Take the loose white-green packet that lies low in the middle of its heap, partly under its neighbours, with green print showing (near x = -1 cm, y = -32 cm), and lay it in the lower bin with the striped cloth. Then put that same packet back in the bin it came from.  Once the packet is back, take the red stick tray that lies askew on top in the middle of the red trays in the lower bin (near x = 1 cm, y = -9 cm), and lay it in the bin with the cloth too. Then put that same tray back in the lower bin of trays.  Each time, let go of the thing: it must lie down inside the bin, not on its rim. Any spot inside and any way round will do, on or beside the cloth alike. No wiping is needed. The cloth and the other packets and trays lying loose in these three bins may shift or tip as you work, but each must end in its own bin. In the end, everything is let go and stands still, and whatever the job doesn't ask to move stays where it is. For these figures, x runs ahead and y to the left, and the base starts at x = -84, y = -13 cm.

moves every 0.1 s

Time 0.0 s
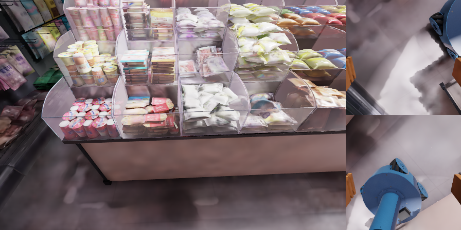C545 R620570266496600508577508437068 L376571263507599509582499443068 E500544

B505501506
B510502509
B515502512
B517503513
B518504514
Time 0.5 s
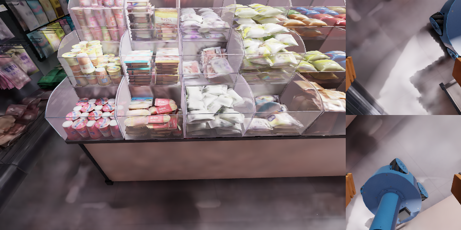C544 R625571268496600508577508436068 L381572266507599509582499443068 E500544

B518504514
B518504514
B518504514
B518504514
B518504514
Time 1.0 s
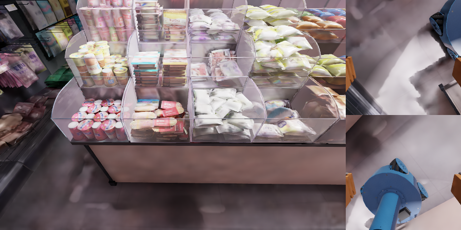C545 R624565266496600508577508437068 L381566263507599509582499443068 E500544

B518504514
B518504515
B518504515
B518504515
B518504514
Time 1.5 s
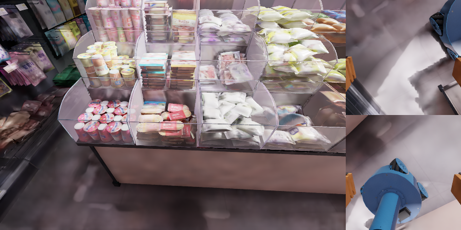C544 R617567271496600508577508436068 L374568270507599509582499443068 E500544

B518504514
B518504514
B518504514
B518504514
B518504514
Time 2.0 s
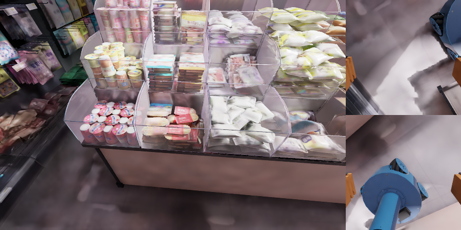C545 R619572264496600508576508436068 L376573265507599509582499442068 E500544

B518504514
B518504514
B518504514
B518504514
B518504514
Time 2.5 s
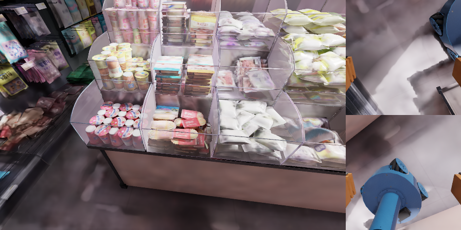C544 R620570269496600508577508437068 L376571267507599509582499443068 E500544

B518504514
B518503515
B518503515
B518504515
B518504514
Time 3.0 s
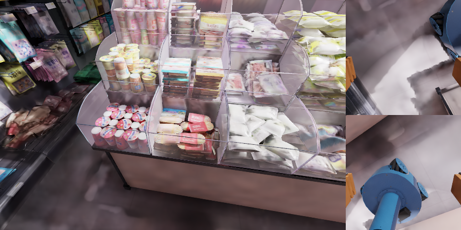C545 R619570265496600508577508437068 L375571262507599509582499443068 E500544

B518504514
B518504514
B518504514
B518504514
B518504514
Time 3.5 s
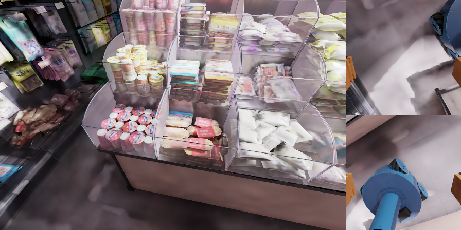C544 R620568265496600508577508437068 L376569262507599509582499443068 E500544

B518504514
B518504514
B518504514
B518503514
B518503515
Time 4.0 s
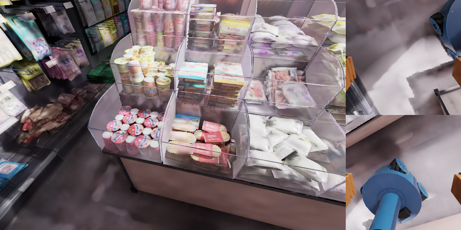C545 R626569266496600508577508437068 L383570264507599509582499443068 E500544

B518503515
B518504514
B518504514
B518504514
B518504514
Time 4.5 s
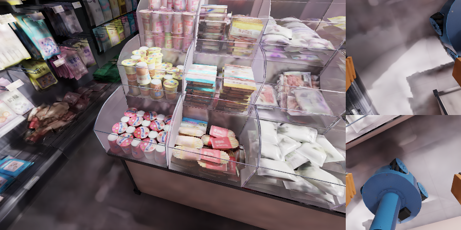C543 R619569265496600508577508436068 L376570264507599509582499443068 E500544

B513503510
B508502507
hold
hold
hold
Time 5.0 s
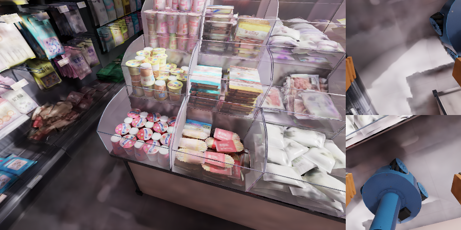C544 R618570269496600508577508437068 L375571266507599509582499443068 E498544

hold
hold
E260531
E260531
E302513
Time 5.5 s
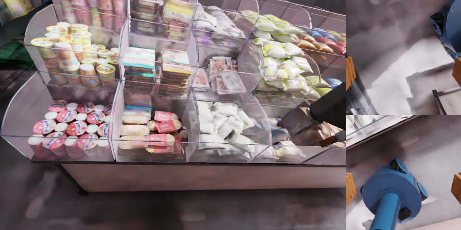C547 R602572302494600507594508466068 L374573219504599511596499474068 E475550

E372501
E444500
E488500
hold
hold
R494504503501502500500
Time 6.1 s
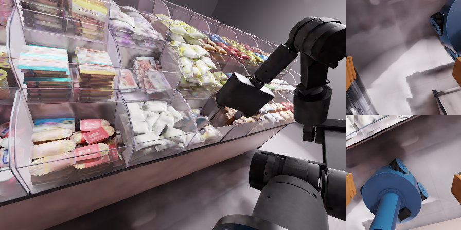C538 R567568344491600504599508508068 L395569172499599512599499517068 E452550

R489507506501504500500
R478514511502507500500
R470520516504509500500
R461526521505511500500
R455529524505514501500
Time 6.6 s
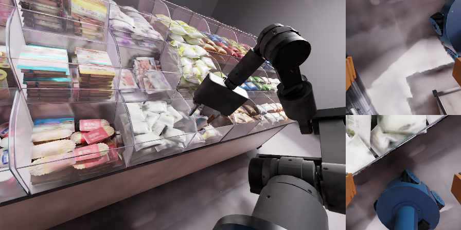C538 R552578352492599512599510491068 L395569172499599512599499517068 E452550

R453531524505514501500
R453532524506514500500
R459528521505512499500
R465524517504509500500
R475517512503507500500
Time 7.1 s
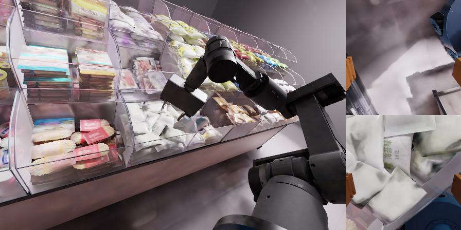C538 R530592363495597522594512469069 L395569172499599512599499517068 E452550

R484511508502505500500
R492505504
R498501500
hold
hold
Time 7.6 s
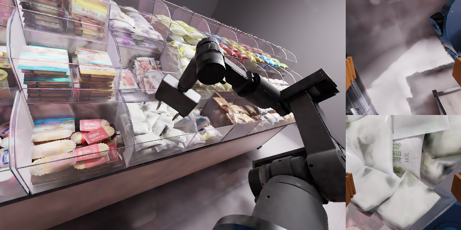C538 R527594364495597524593513466069 L395569172499599512599499517068 E452550

R500508500499499500467
R501516500499499500467
R503529500498500500489
R504538500497500501500
R504536500497499501500
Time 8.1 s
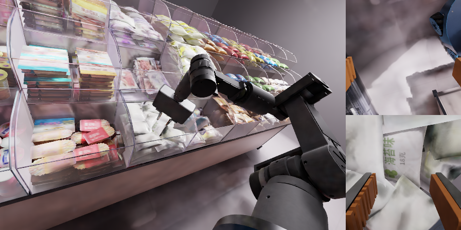C538 R528606364494598520594513467037 L395569172499599512599499517068 E452550

R503530500497499500500
R502523501
R501518502
R500517503
R499516503
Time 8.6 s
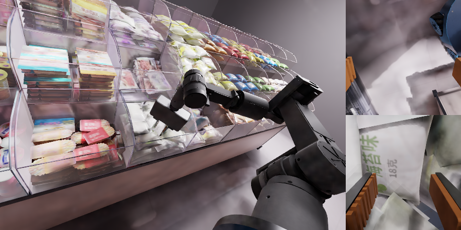C538 R528618365494598518594512468037 L395569172499599512599499517068 E452550

R497510503500500500531
R495505503500500500531
R493502503500500500509
R492501503
R492502503500499501500
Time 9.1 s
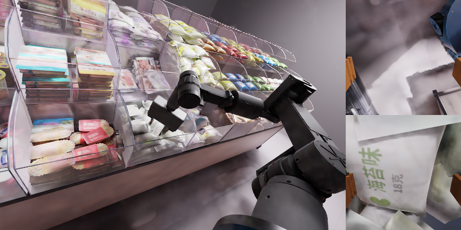C538 R526620368495598519594511466067 L395569172499599512599499517068 E452550

R492504502500499502500
R495507501500499504500
R497509501500498506500
R498510500500497506500
R499511500499498505500
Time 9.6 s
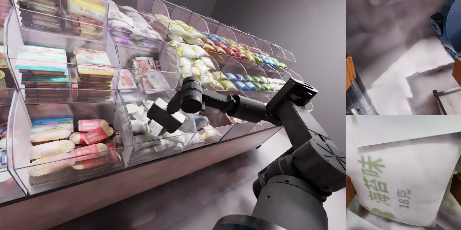C538 R524625366487597519592519467067 L391571172499599512599499515068 E452550

R499511500499498505500
R499510500500498505500
R499506500500499503460
R500503499499499500460
R500501499499500499460
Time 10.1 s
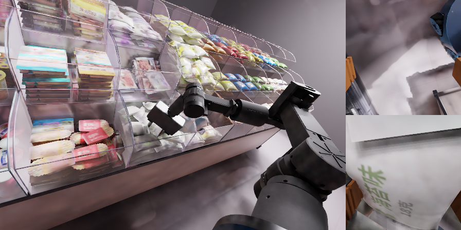C538 R523627369480596518593525472055 L395569172498599512599499517068 E452550

R500501499500500500460
R500501499500500500460
R500501499500500500460
hold
hold
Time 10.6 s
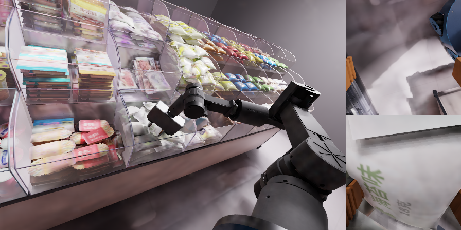C538 R523627369479596518593525472054 L395569172498599512599499517068 E452550

hold
hold
R499496499
R499491499
R500488499499500500460
R500487500499500500460
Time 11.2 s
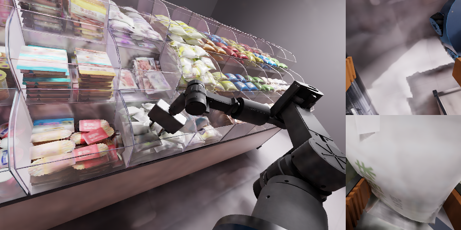C538 R524624368480597517593524473044 L395569172498599512599499517068 E452550

R499487500500500500460
R499487500500501500460
R500486500500502499464
R501485501500502499468
R501476502499503498473
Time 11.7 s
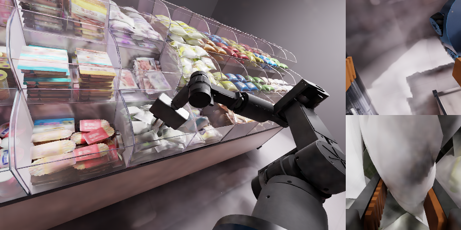C538 R524616368481597517593523470021 L395569172498599512599499517068 E452550

R502466502499505497477
R503458503499506496481
R503453503499506496487
R502455502499506496489
R502458502499506497490
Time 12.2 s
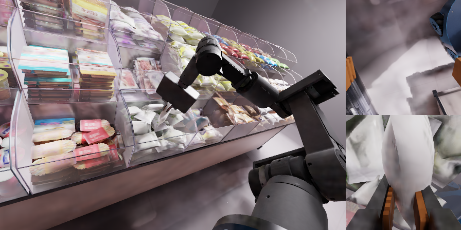C538 R526593370491598516590515459011 L395569172498599512599499517068 E452550

R501469501500504498490
R500480501500502498490
R500491501
R500497500
hold
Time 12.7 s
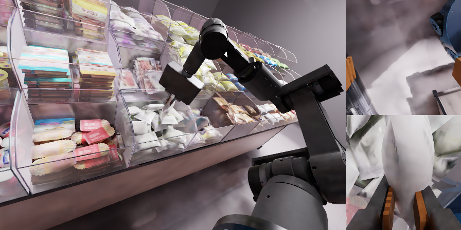C538 R527586370493598516589514456011 L395569172498599512599499517068 E452550

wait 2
R504496503499502500490
R510492505499503500490
R519483510498506500490
R527476514496509500490
R538477521496511501490
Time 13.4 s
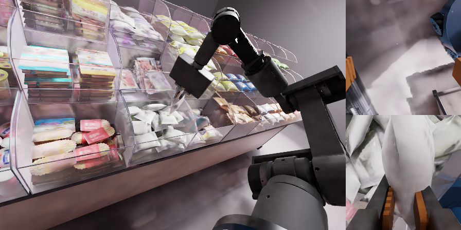C538 R536578375495599513584511447011 L395569172498599512599499517068 E452550

R547480526497512501490
R553489528498512501490
R555498529498511502490
R555501530498511502490
R555502530498511502490
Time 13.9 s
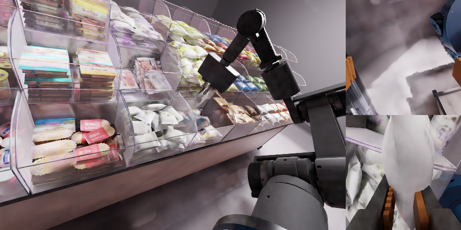C538 R564574391494599510571511431011 L395569172498599512599499517068 E452550

R555502530498511502490
R555502530498511501490
R555504529499511501490
R554506529499512502490
R548515526498510502490
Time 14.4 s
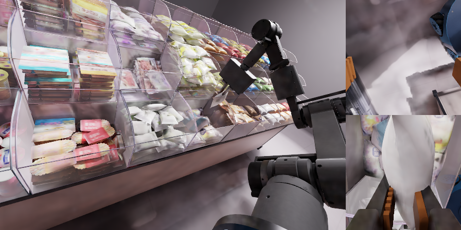C538 R590576406493599508557511419011 L395569172498599512599499517068 E452550

R542524522497508502490
R529535515496505502490
R518543509496502501490
R510546505496500501490
R506547502496500502490
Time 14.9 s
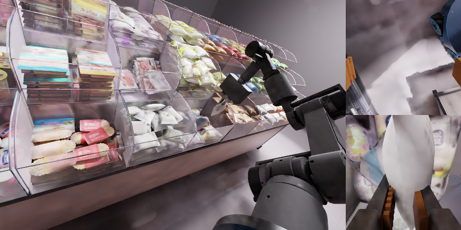C538 R603596414490599503551507414011 L395569172498599512599499517068 E452550

R503539500497500501490
R503532500
R502527500
R501526499
R501525499
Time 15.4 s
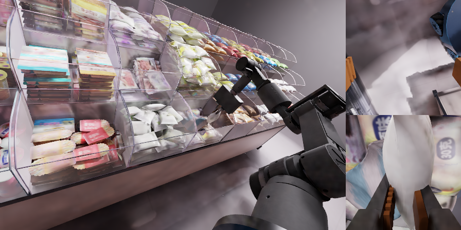C538 R604612414490599501551506414010 L396569172498599512599499517068 E452550

R501524500
R501520500
R501517499
R500515499
R500514500
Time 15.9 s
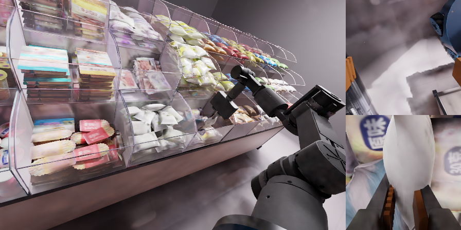C538 R604621414490599501551506414010 L396569172498599512599499517068 E452550

R500508500
R500503500
hold
hold
hold
R500500500499500500540
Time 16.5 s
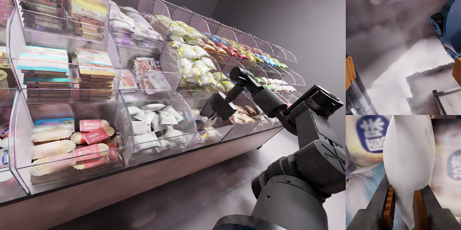C538 R605623414490599501551506414019 L396569172498599512599499517068 E452550

R500500500499500500540
R500500500500500500539
R500500499500500500518
R500500499499500500505
hold
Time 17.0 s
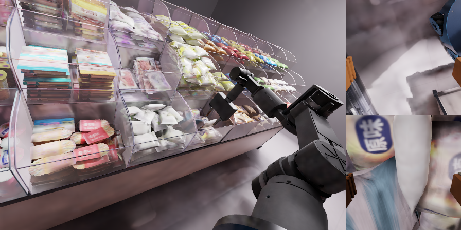C538 R605623414490599500551505414067 L396569172498599512599499517068 E452550

hold
hold
R500493500501500498500
R501485500502500497500
R502478500503500495500
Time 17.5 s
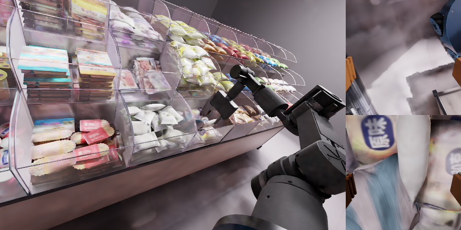C538 R604620414492600501551505414067 L396569172498599512599499517068 E452550

R503475500504501493500
R504471500507501488500
R505468500509501483500
R505474501508500486500
R503482500506500490500
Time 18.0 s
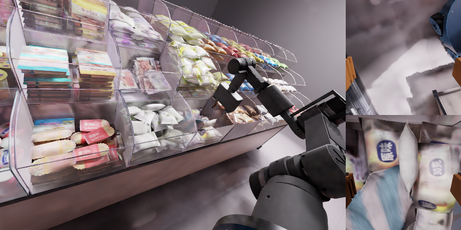C538 R607605414515598515551505414067 L395569172498599512599499517068 E452550

R502492500503500495500
R501498500
hold
hold
hold
hold
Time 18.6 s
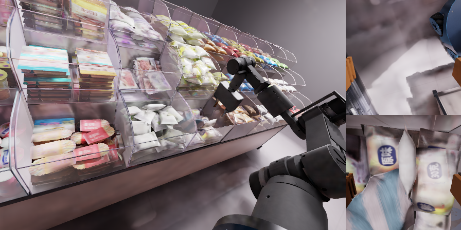C538 R607604414518597516551505414067 L395569172498599512599499517068 E452550

R500508500498500502476
R500516500496499503476
R500527500493497505492
R500535500492497506500
R500532500493498506500
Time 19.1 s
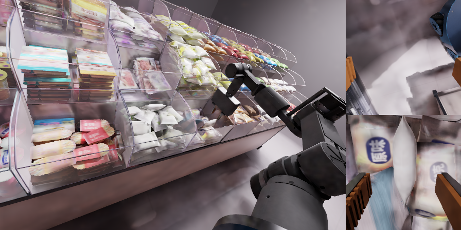C538 R608615414510599507554501416045 L396569172498599512599499517068 E452550

R501527500494498505500
R501522500496499502500
R500518500
R500517500
R501517500
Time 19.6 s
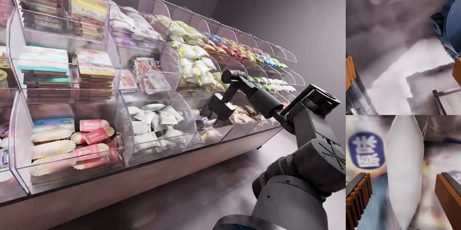C538 R608626414507600503555499417045 L396569172498599512599499517068 E452550

R502516500
R502515500
R500508500500500500460
R500502500500500500460
R500500500500500500481
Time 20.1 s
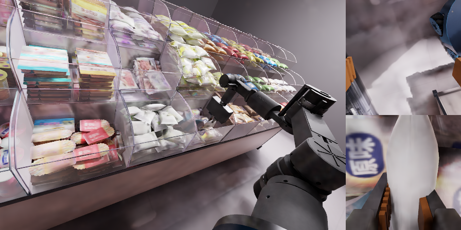C538 R608630415507600503555499416013 L396569172498599512599499517068 E452550

R500500500500500500487
R500500500500500500488
R500501500500500500489
R500501500500500500489
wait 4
R500494500
R500488500
R500483499
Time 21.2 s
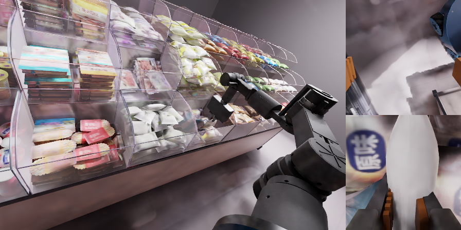C538 R608627414506600503555499416011 L396569172498599512599499517068 E452550

R500481499
R500479499
R499477498
R498467496
R497458495
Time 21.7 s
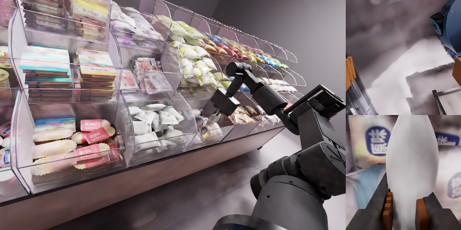C538 R607613413506600503555499417011 L396569172498599512599499517068 E452550

R495453491500497500490
R493451488500494500490
R491453484500483499490
R489456480500473497490
R490463481501475497490
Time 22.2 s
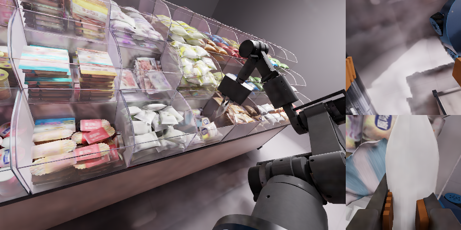C538 R602589405508600504577496436011 L395569172498599512599499517068 E452550

R491470483501479498490
R494480488500486499490
R496486492500491499490
R498493496500496499490
hold
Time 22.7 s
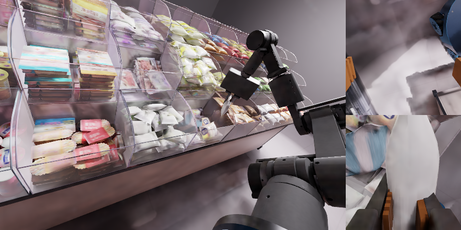C538 R600581400509599506588495453011 L395569172498599512599499517068 E452550

hold
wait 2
R493500497500498501507
R486500494500496502500
R472499488501493504500
R461499483501490506507
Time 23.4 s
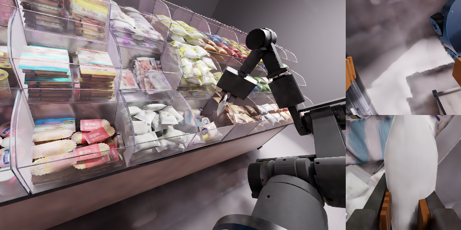C538 R591581396505600507592499460013 L395569172498599512599499517068 E452550

R450499478501487507500
R443498474501485508500
R441498473501484509500
R440498474501485509500
R440498474501485508500
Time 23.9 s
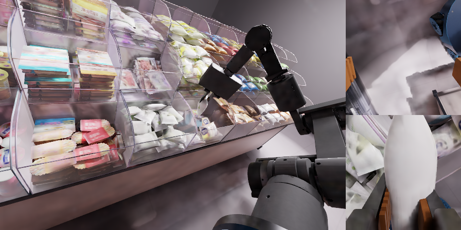C538 R561580382487599508598514485013 L395569172498599512599499517068 E452550

R440498473502484508500
R443505474502483509500
R445511474501483510500
R458523479501485509500
R470532484501487509500
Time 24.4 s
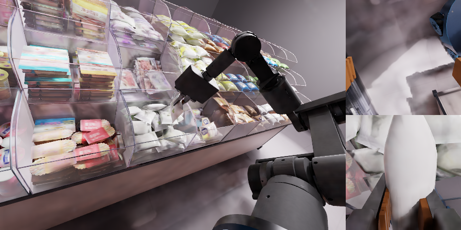C538 R534586369468595504594531516014 L395569172498599512599499517068 E452550

R483540489500490508500
R492545492499491508500
R497544495500491507500
R498541496500492506500
R499531497499496504500
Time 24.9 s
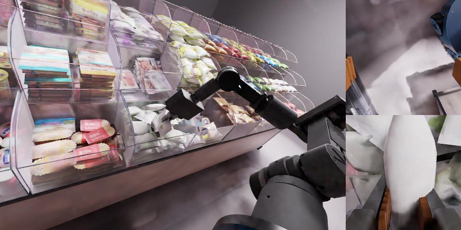C538 R529607366456590498585543531014 L396569172498599512599499517068 E452550

R499522498499498502500
R498518498
R498517499
R498516499
R498515499
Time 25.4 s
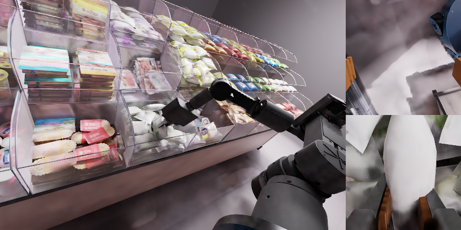C538 R528616366454589497584545532014 L396569172498599512599499517068 E452550

R499508500
R501502500
hold
hold
R501501500500501500540
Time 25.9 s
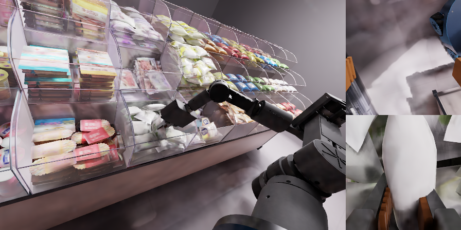C538 R528617365454589497583545533014 L396569172498599512599499517068 E452550

R501501500500501500540
R500500500500500500531
R500500500500500500515
hold
hold
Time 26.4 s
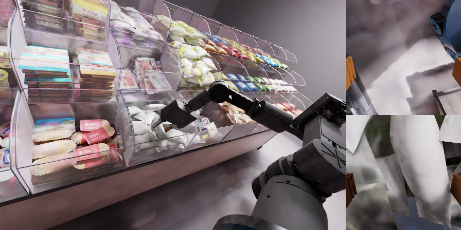C538 R528617365454589497584544532067 L396569172498599512599499517068 E452550

hold
hold
R503494500
R506488501
R507482501
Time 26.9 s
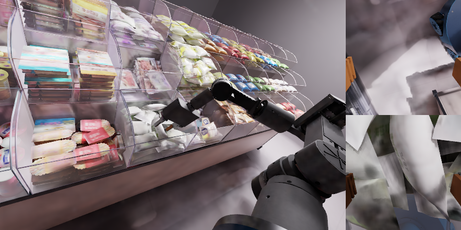C538 R530614366455589497584544531067 L396569172498599512599499517068 E452550

R507478501
R501475501501508496500
R495475500501515492500
R488472499502518491500
R485469499502520490500
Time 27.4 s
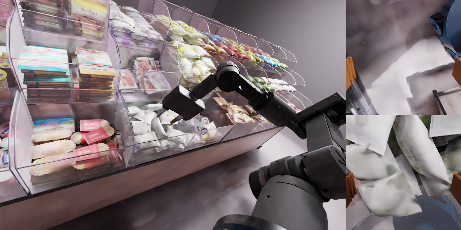C538 R528601365466594507594534509067 L395569172498599512599499517068 E452550

R485470499503518490500
R486472499502516490500
R489480499501511493500
R492487498501507495500
R497494499501504498500
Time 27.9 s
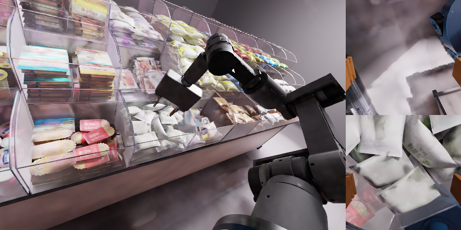C538 R523590365481597516597521488067 L396569172498599512599499517068 E452550

R498498500
hold
hold
R494500497500502500500
R487500494500504499500
R475500490500508499500
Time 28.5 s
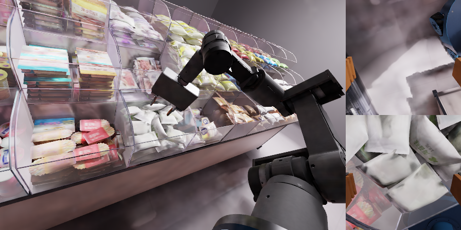C538 R520589364482597517596521484067 L396569172498599512599499517068 E452550

R465500486499512499500
R454500480499515498500
R447500477499517498500
R443500475500517498500
R443500474500517498500
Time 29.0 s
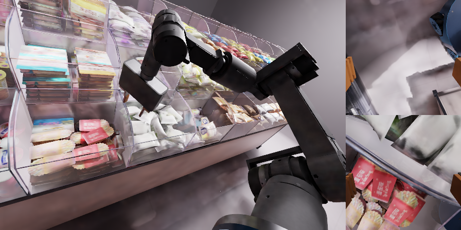C538 R493589353491597520585518451067 L396569172498599512599499517068 E452550

R444506475499518497500
R445511476499519497500
R461524483498512497500
R476534490498505498500
R488528497499503499500
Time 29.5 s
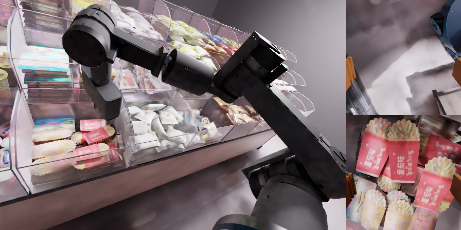C538 R473599345500598519572513432067 L396569172498599512599499517068 E452550

R494520499499502499500
R497510500
R499503499
hold
hold
R499507501499500500495
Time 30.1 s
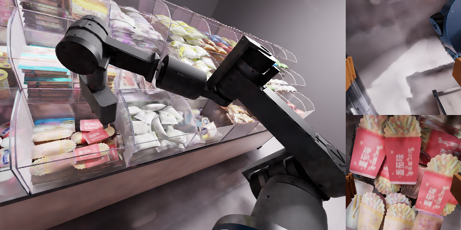C538 R472604345501598518571512431066 L396569172498599512599499517068 E452550

R498515502498500500495
R496528502497500500500
R495538503496499499500
R496537503496499499500
R497533502497500500500
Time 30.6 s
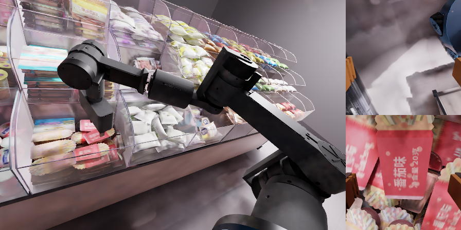C538 R470619346501599512572508431063 L396569172498599512599499517068 E452550

R498525502
R499518501
R500516501
R500517501
R500515502
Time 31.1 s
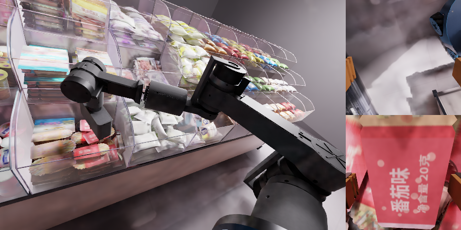C538 R469629347501599512572507431063 L396569172498599512599499517068 E452550

R501514501
R501508501500500500495
R500503500500500500495
R500500500500500500491
R500500500500500500491
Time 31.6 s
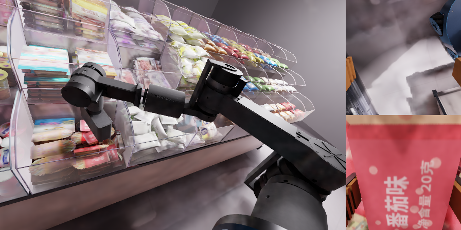C538 R469632347501599512572507431054 L396569172498599512599499517068 E452550

R500500500500500500491
R500500500500500500491
R500500500500500500491
R500500500500500500495
R500500500500500500495
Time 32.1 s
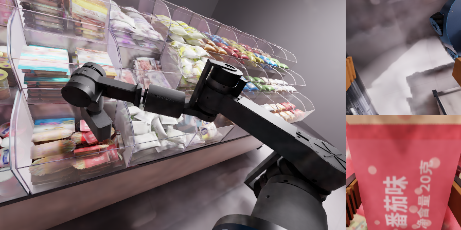C538 R469632347501599512572507431053 L396569172498599512599499517068 E452550

R500500500500500500495
R500500500500500500505
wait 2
R500494500
R500488500
R500483500
R501481500
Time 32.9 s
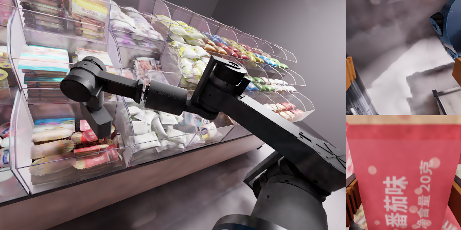C538 R469627347501599511572507431053 L396569172498599512599499517068 E452550

R501479500
R501477501500501501500
R501466500501501502500
R502457500
R503451499501501502500
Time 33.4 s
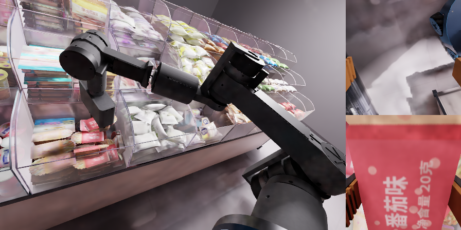C538 R470609347499599512571509430053 L396569172498599512599499517068 E452550

R503448499501501503500
R503452500502501503500
R502458500502501502500
R501471500
R501481499500500501500
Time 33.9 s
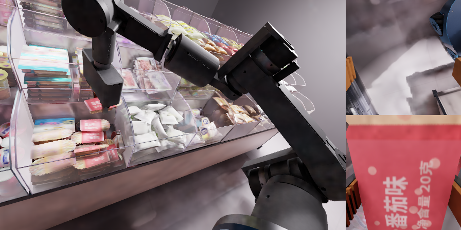C538 R471589347496599514570513429053 L396569172499599512599499517068 E452550

R501491499
R500497500
hold
hold
R507498504
R513496508
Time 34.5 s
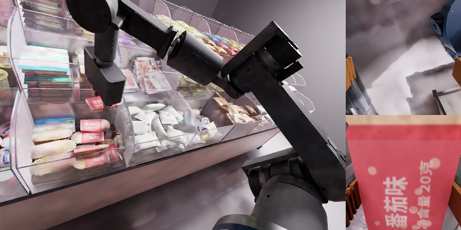C538 R473587347496599514570513430053 L395569172499599512599499517068 E452550

R526491515
R536488519
R548490527500502501500
R556492531500503501500
R560495534499504500500
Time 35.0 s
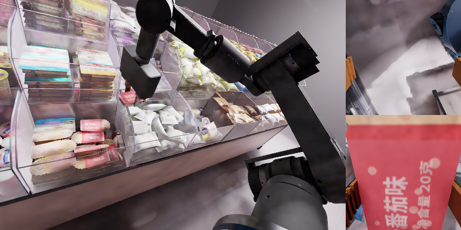C538 R496582360495599514568513428053 L395569172499599512599499517068 E452550

R561499534499504500500
R562500534499504500500
R563500534499504501500
R562500534499504501500
R562500534499504500500
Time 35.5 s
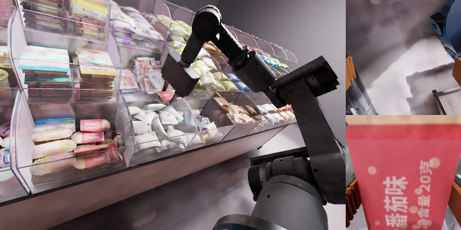C538 R528582378496599512565512425053 L395569172499599512599499517068 E452550

R562500533499505500500
R562500533499505501500
R562500533499504501500
R562500533499505500500
R560505532499505500500
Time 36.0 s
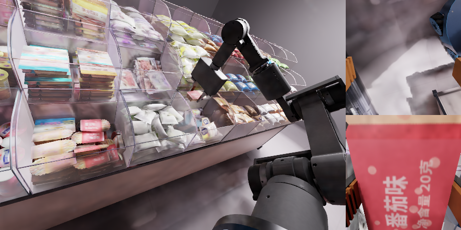C538 R560582396496599511560511421053 L395569172499599512599499517068 E452550

R558511531499504500500
R544524525499504499500
R531536519499503498500
R518545512498501497500
R509549508498501496500
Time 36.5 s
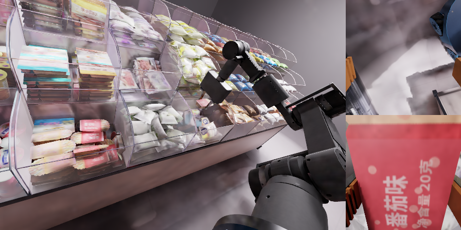C538 R577599407500600509556508418053 L395569172499599512599499517068 E452550

R505546505498500497500
R504543504498500497500
R502531502
R501521501
R501515501
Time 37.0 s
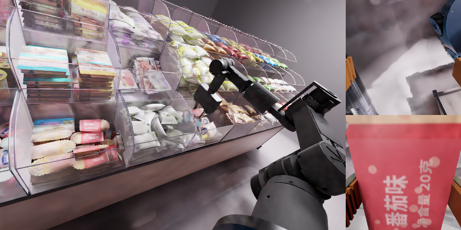C538 R578616409503600507557504418053 L396569172499599512599499517068 E452550

R501513500
R500512500
R500511500
R500511500
R500512500
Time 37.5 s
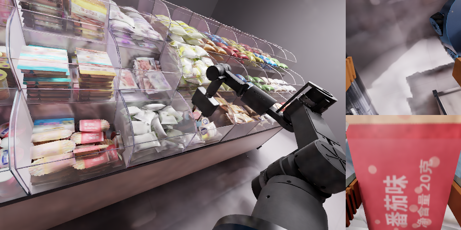C538 R578622409504600508557504418053 L396569172499599512599499517068 E452550

R500512500
R500511500
R500506500
R500502500
hold
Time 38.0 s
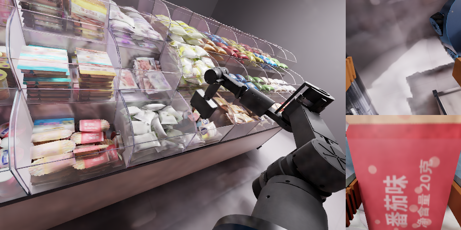C538 R578625409504600508557504418053 L396569172499599512599499517068 E452550

hold
R500500500499500499515
R500500500499500499515
R500500500500500500506
hold
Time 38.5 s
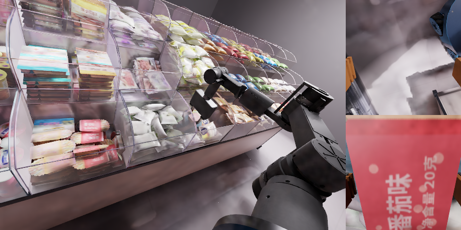C538 R578625409504600507557504418067 L396569172499599512599499517068 E452550

hold
hold
R500494499
R500488499
R500482500
R500478500501500500500
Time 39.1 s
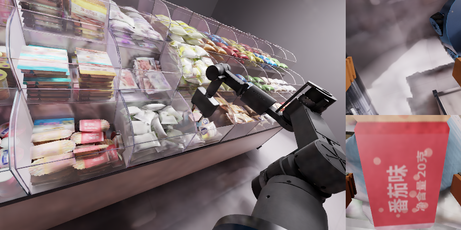C538 R578620408504600507556503418067 L396569172499599512599499517068 E452550

R500473499503500500500
R501470499505500500500
R501476499504500500500
R501483499
R500492500
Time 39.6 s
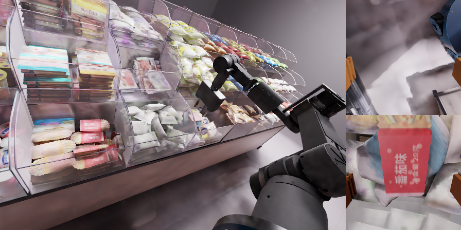C538 R579608408504599512557507418067 L395569172499599512599499517068 E452550

R500498501
hold
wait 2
R500506500500499502500
R501512500500498504500
R502518500499499505500
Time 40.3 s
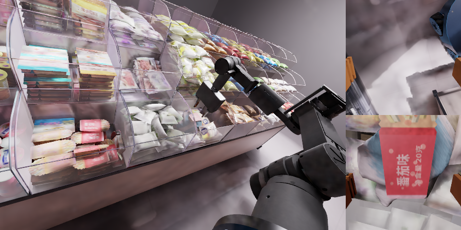C538 R579611408500599512558510419067 L395569172499599512599499517068 E452550

R502522501499499506500
R501520501499499504500
R501516501
R500515501
R500515501
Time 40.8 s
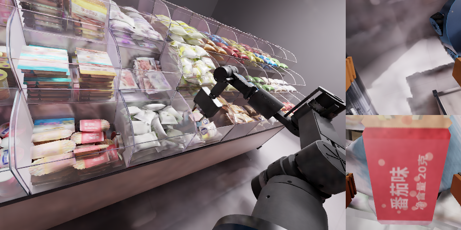C538 R579620409495599511558512419067 L395569172499599512599499517068 E452550

R500513501
R500512501
R500507500500500499495
R500502500500500499495
R500500500500500500491
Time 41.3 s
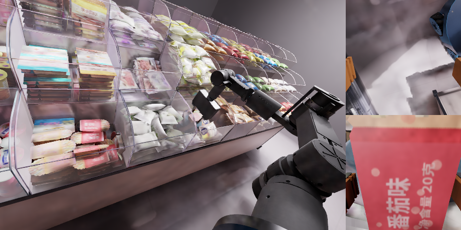C538 R579624409496599511558511419061 L395569172499599512599499517068 E452550

R500501500500500500491
R500500500500500500491
R500500500500500500491
R500500500500500500491
R500500500500500500495
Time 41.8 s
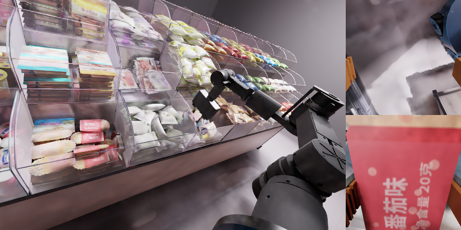C538 R579624409496599511558511419053 L395569172499599512599499517068 E452550

R500500500500500500495
R500500500500500500495
R500500500500500500505
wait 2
R500494500
R500488500
R500483500
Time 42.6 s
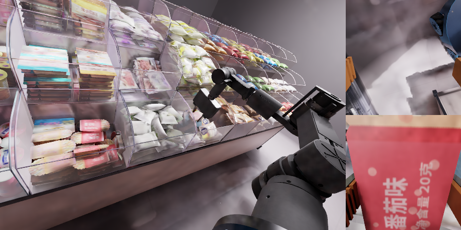C538 R579621409496599511558511419053 L395569172499599512599499517068 E452550

R499481499
R498475498500498500500
R498470498501497499500
R497459496501496499500
R496451495501495499500
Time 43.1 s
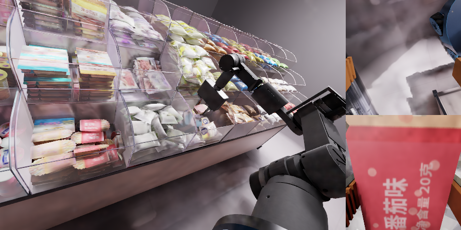C538 R578605407497599511562511422053 L395569172499599512599499517068 E452550

R495452496501495499500
R496457496501495499500
R497469497501496499500
R498480498
R499490499
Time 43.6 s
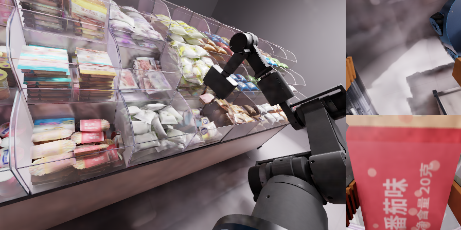C538 R577588405498599512567510426053 L395569172499599512599499517068 E452550

R499497500
hold
hold
R494498497
R488495494
R476491487
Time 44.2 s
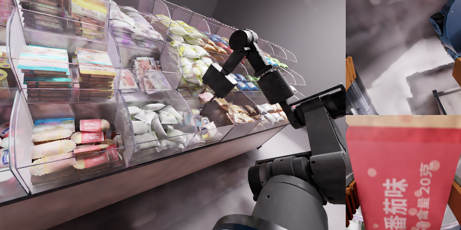C538 R573586403498599512566511426053 L395569172499599512599499517068 E452550

R466487482
R454489476
R446492471500498500500
R442496468501497500500
R441499467
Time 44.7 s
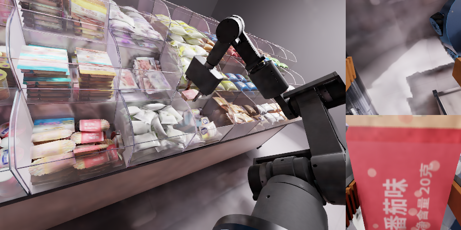C538 R547581389497599513567511427053 L395569172499599512599499517068 E452550

R441500467501497501500
R440500467501497501500
R440501467
R440501466500498500500
R440500466501497500500
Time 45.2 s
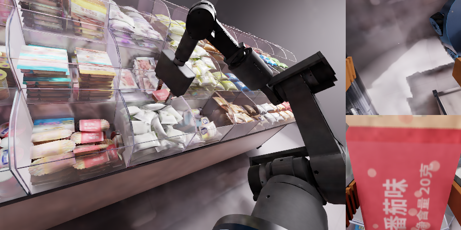C538 R519581373496599514569513429053 L395569172499599512599499517068 E452550

R440500466501497500500
R439501466
R440501466501498501500
R440501465
R440502465501498500500
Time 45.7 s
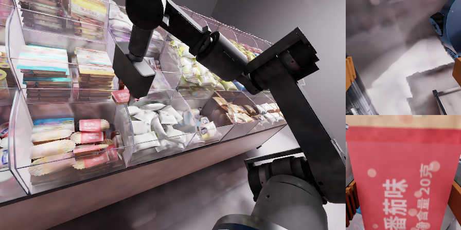C538 R488581355494599515570515431053 L395569172499599512599499517068 E452550

R451516472500497500500
R462530478
R478541489499499499500
R490548496
R496550501499500498500
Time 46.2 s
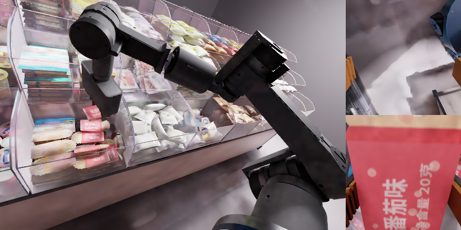C538 R471600346495599515573514433053 L395569172499599512599499517068 E452550

R498551501
R498548501498499498500
R498545501
R499535501
R500526500
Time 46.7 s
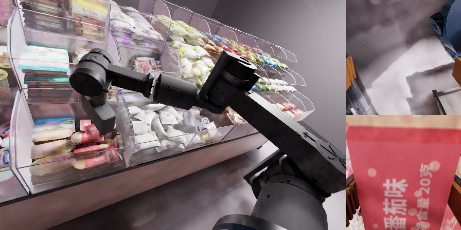C538 R470622347497599513573511433053 L396569172499599512599499517068 E452550

R500520500
R500517500
R500515500
R500514500
R500508500
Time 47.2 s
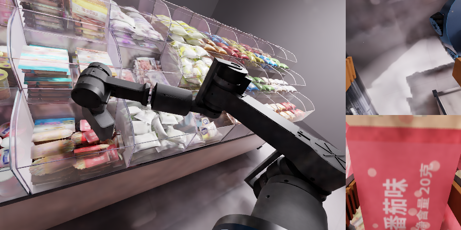C538 R470629347497599513574511433053 L396569172499599512599499517068 E452550

R500502500
hold
hold
R500501500499500500515
R500500500499500500515
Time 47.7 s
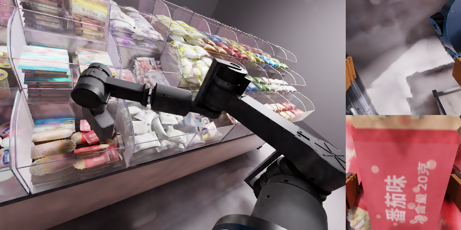C538 R470630348497599512573511433065 L396569172499599512599499517068 E452550

R500500500500500500506
hold
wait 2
R500493499
R500486498
R501478497
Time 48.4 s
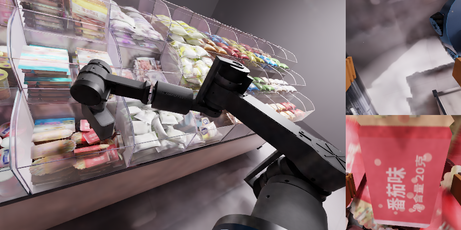C538 R470626346497599512574511433068 L396569172499599512599499517068 E452550

R501474497
R502466497502501499500
R504460497504501498500
R504458497504501499500
R504459496504501499500
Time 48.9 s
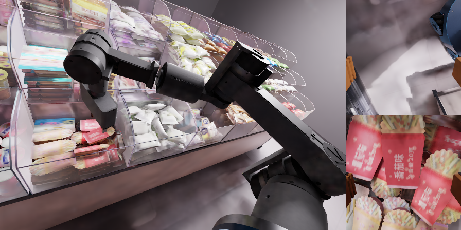C538 R472607345499599517572512432068 L395569172499599512599499517068 E452550

R503469497503500499500
R501479498
R500490499
R500497500
hold
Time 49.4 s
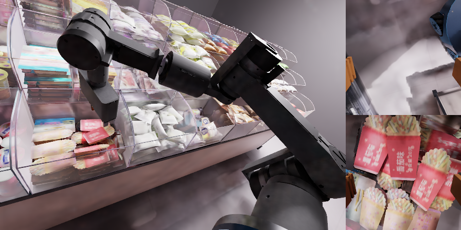C538 R472600344499598519573513433068 L395569172499599512599499517068 E452550

hold
hold
hold
hold
hold
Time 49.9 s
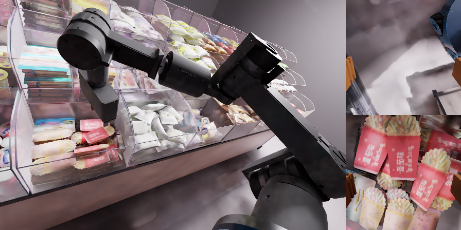C538 R472600344499598519573513433068 L395569172499599512599499517068 E452550

hold
hold
hold
hold
hold
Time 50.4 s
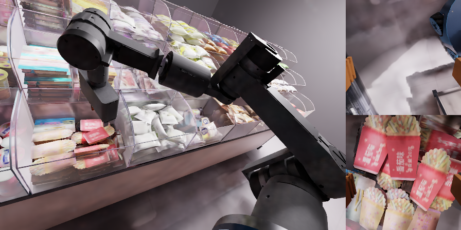C538 R472600344499598519573513433068 L395569172499599512599499517068 E452550

done
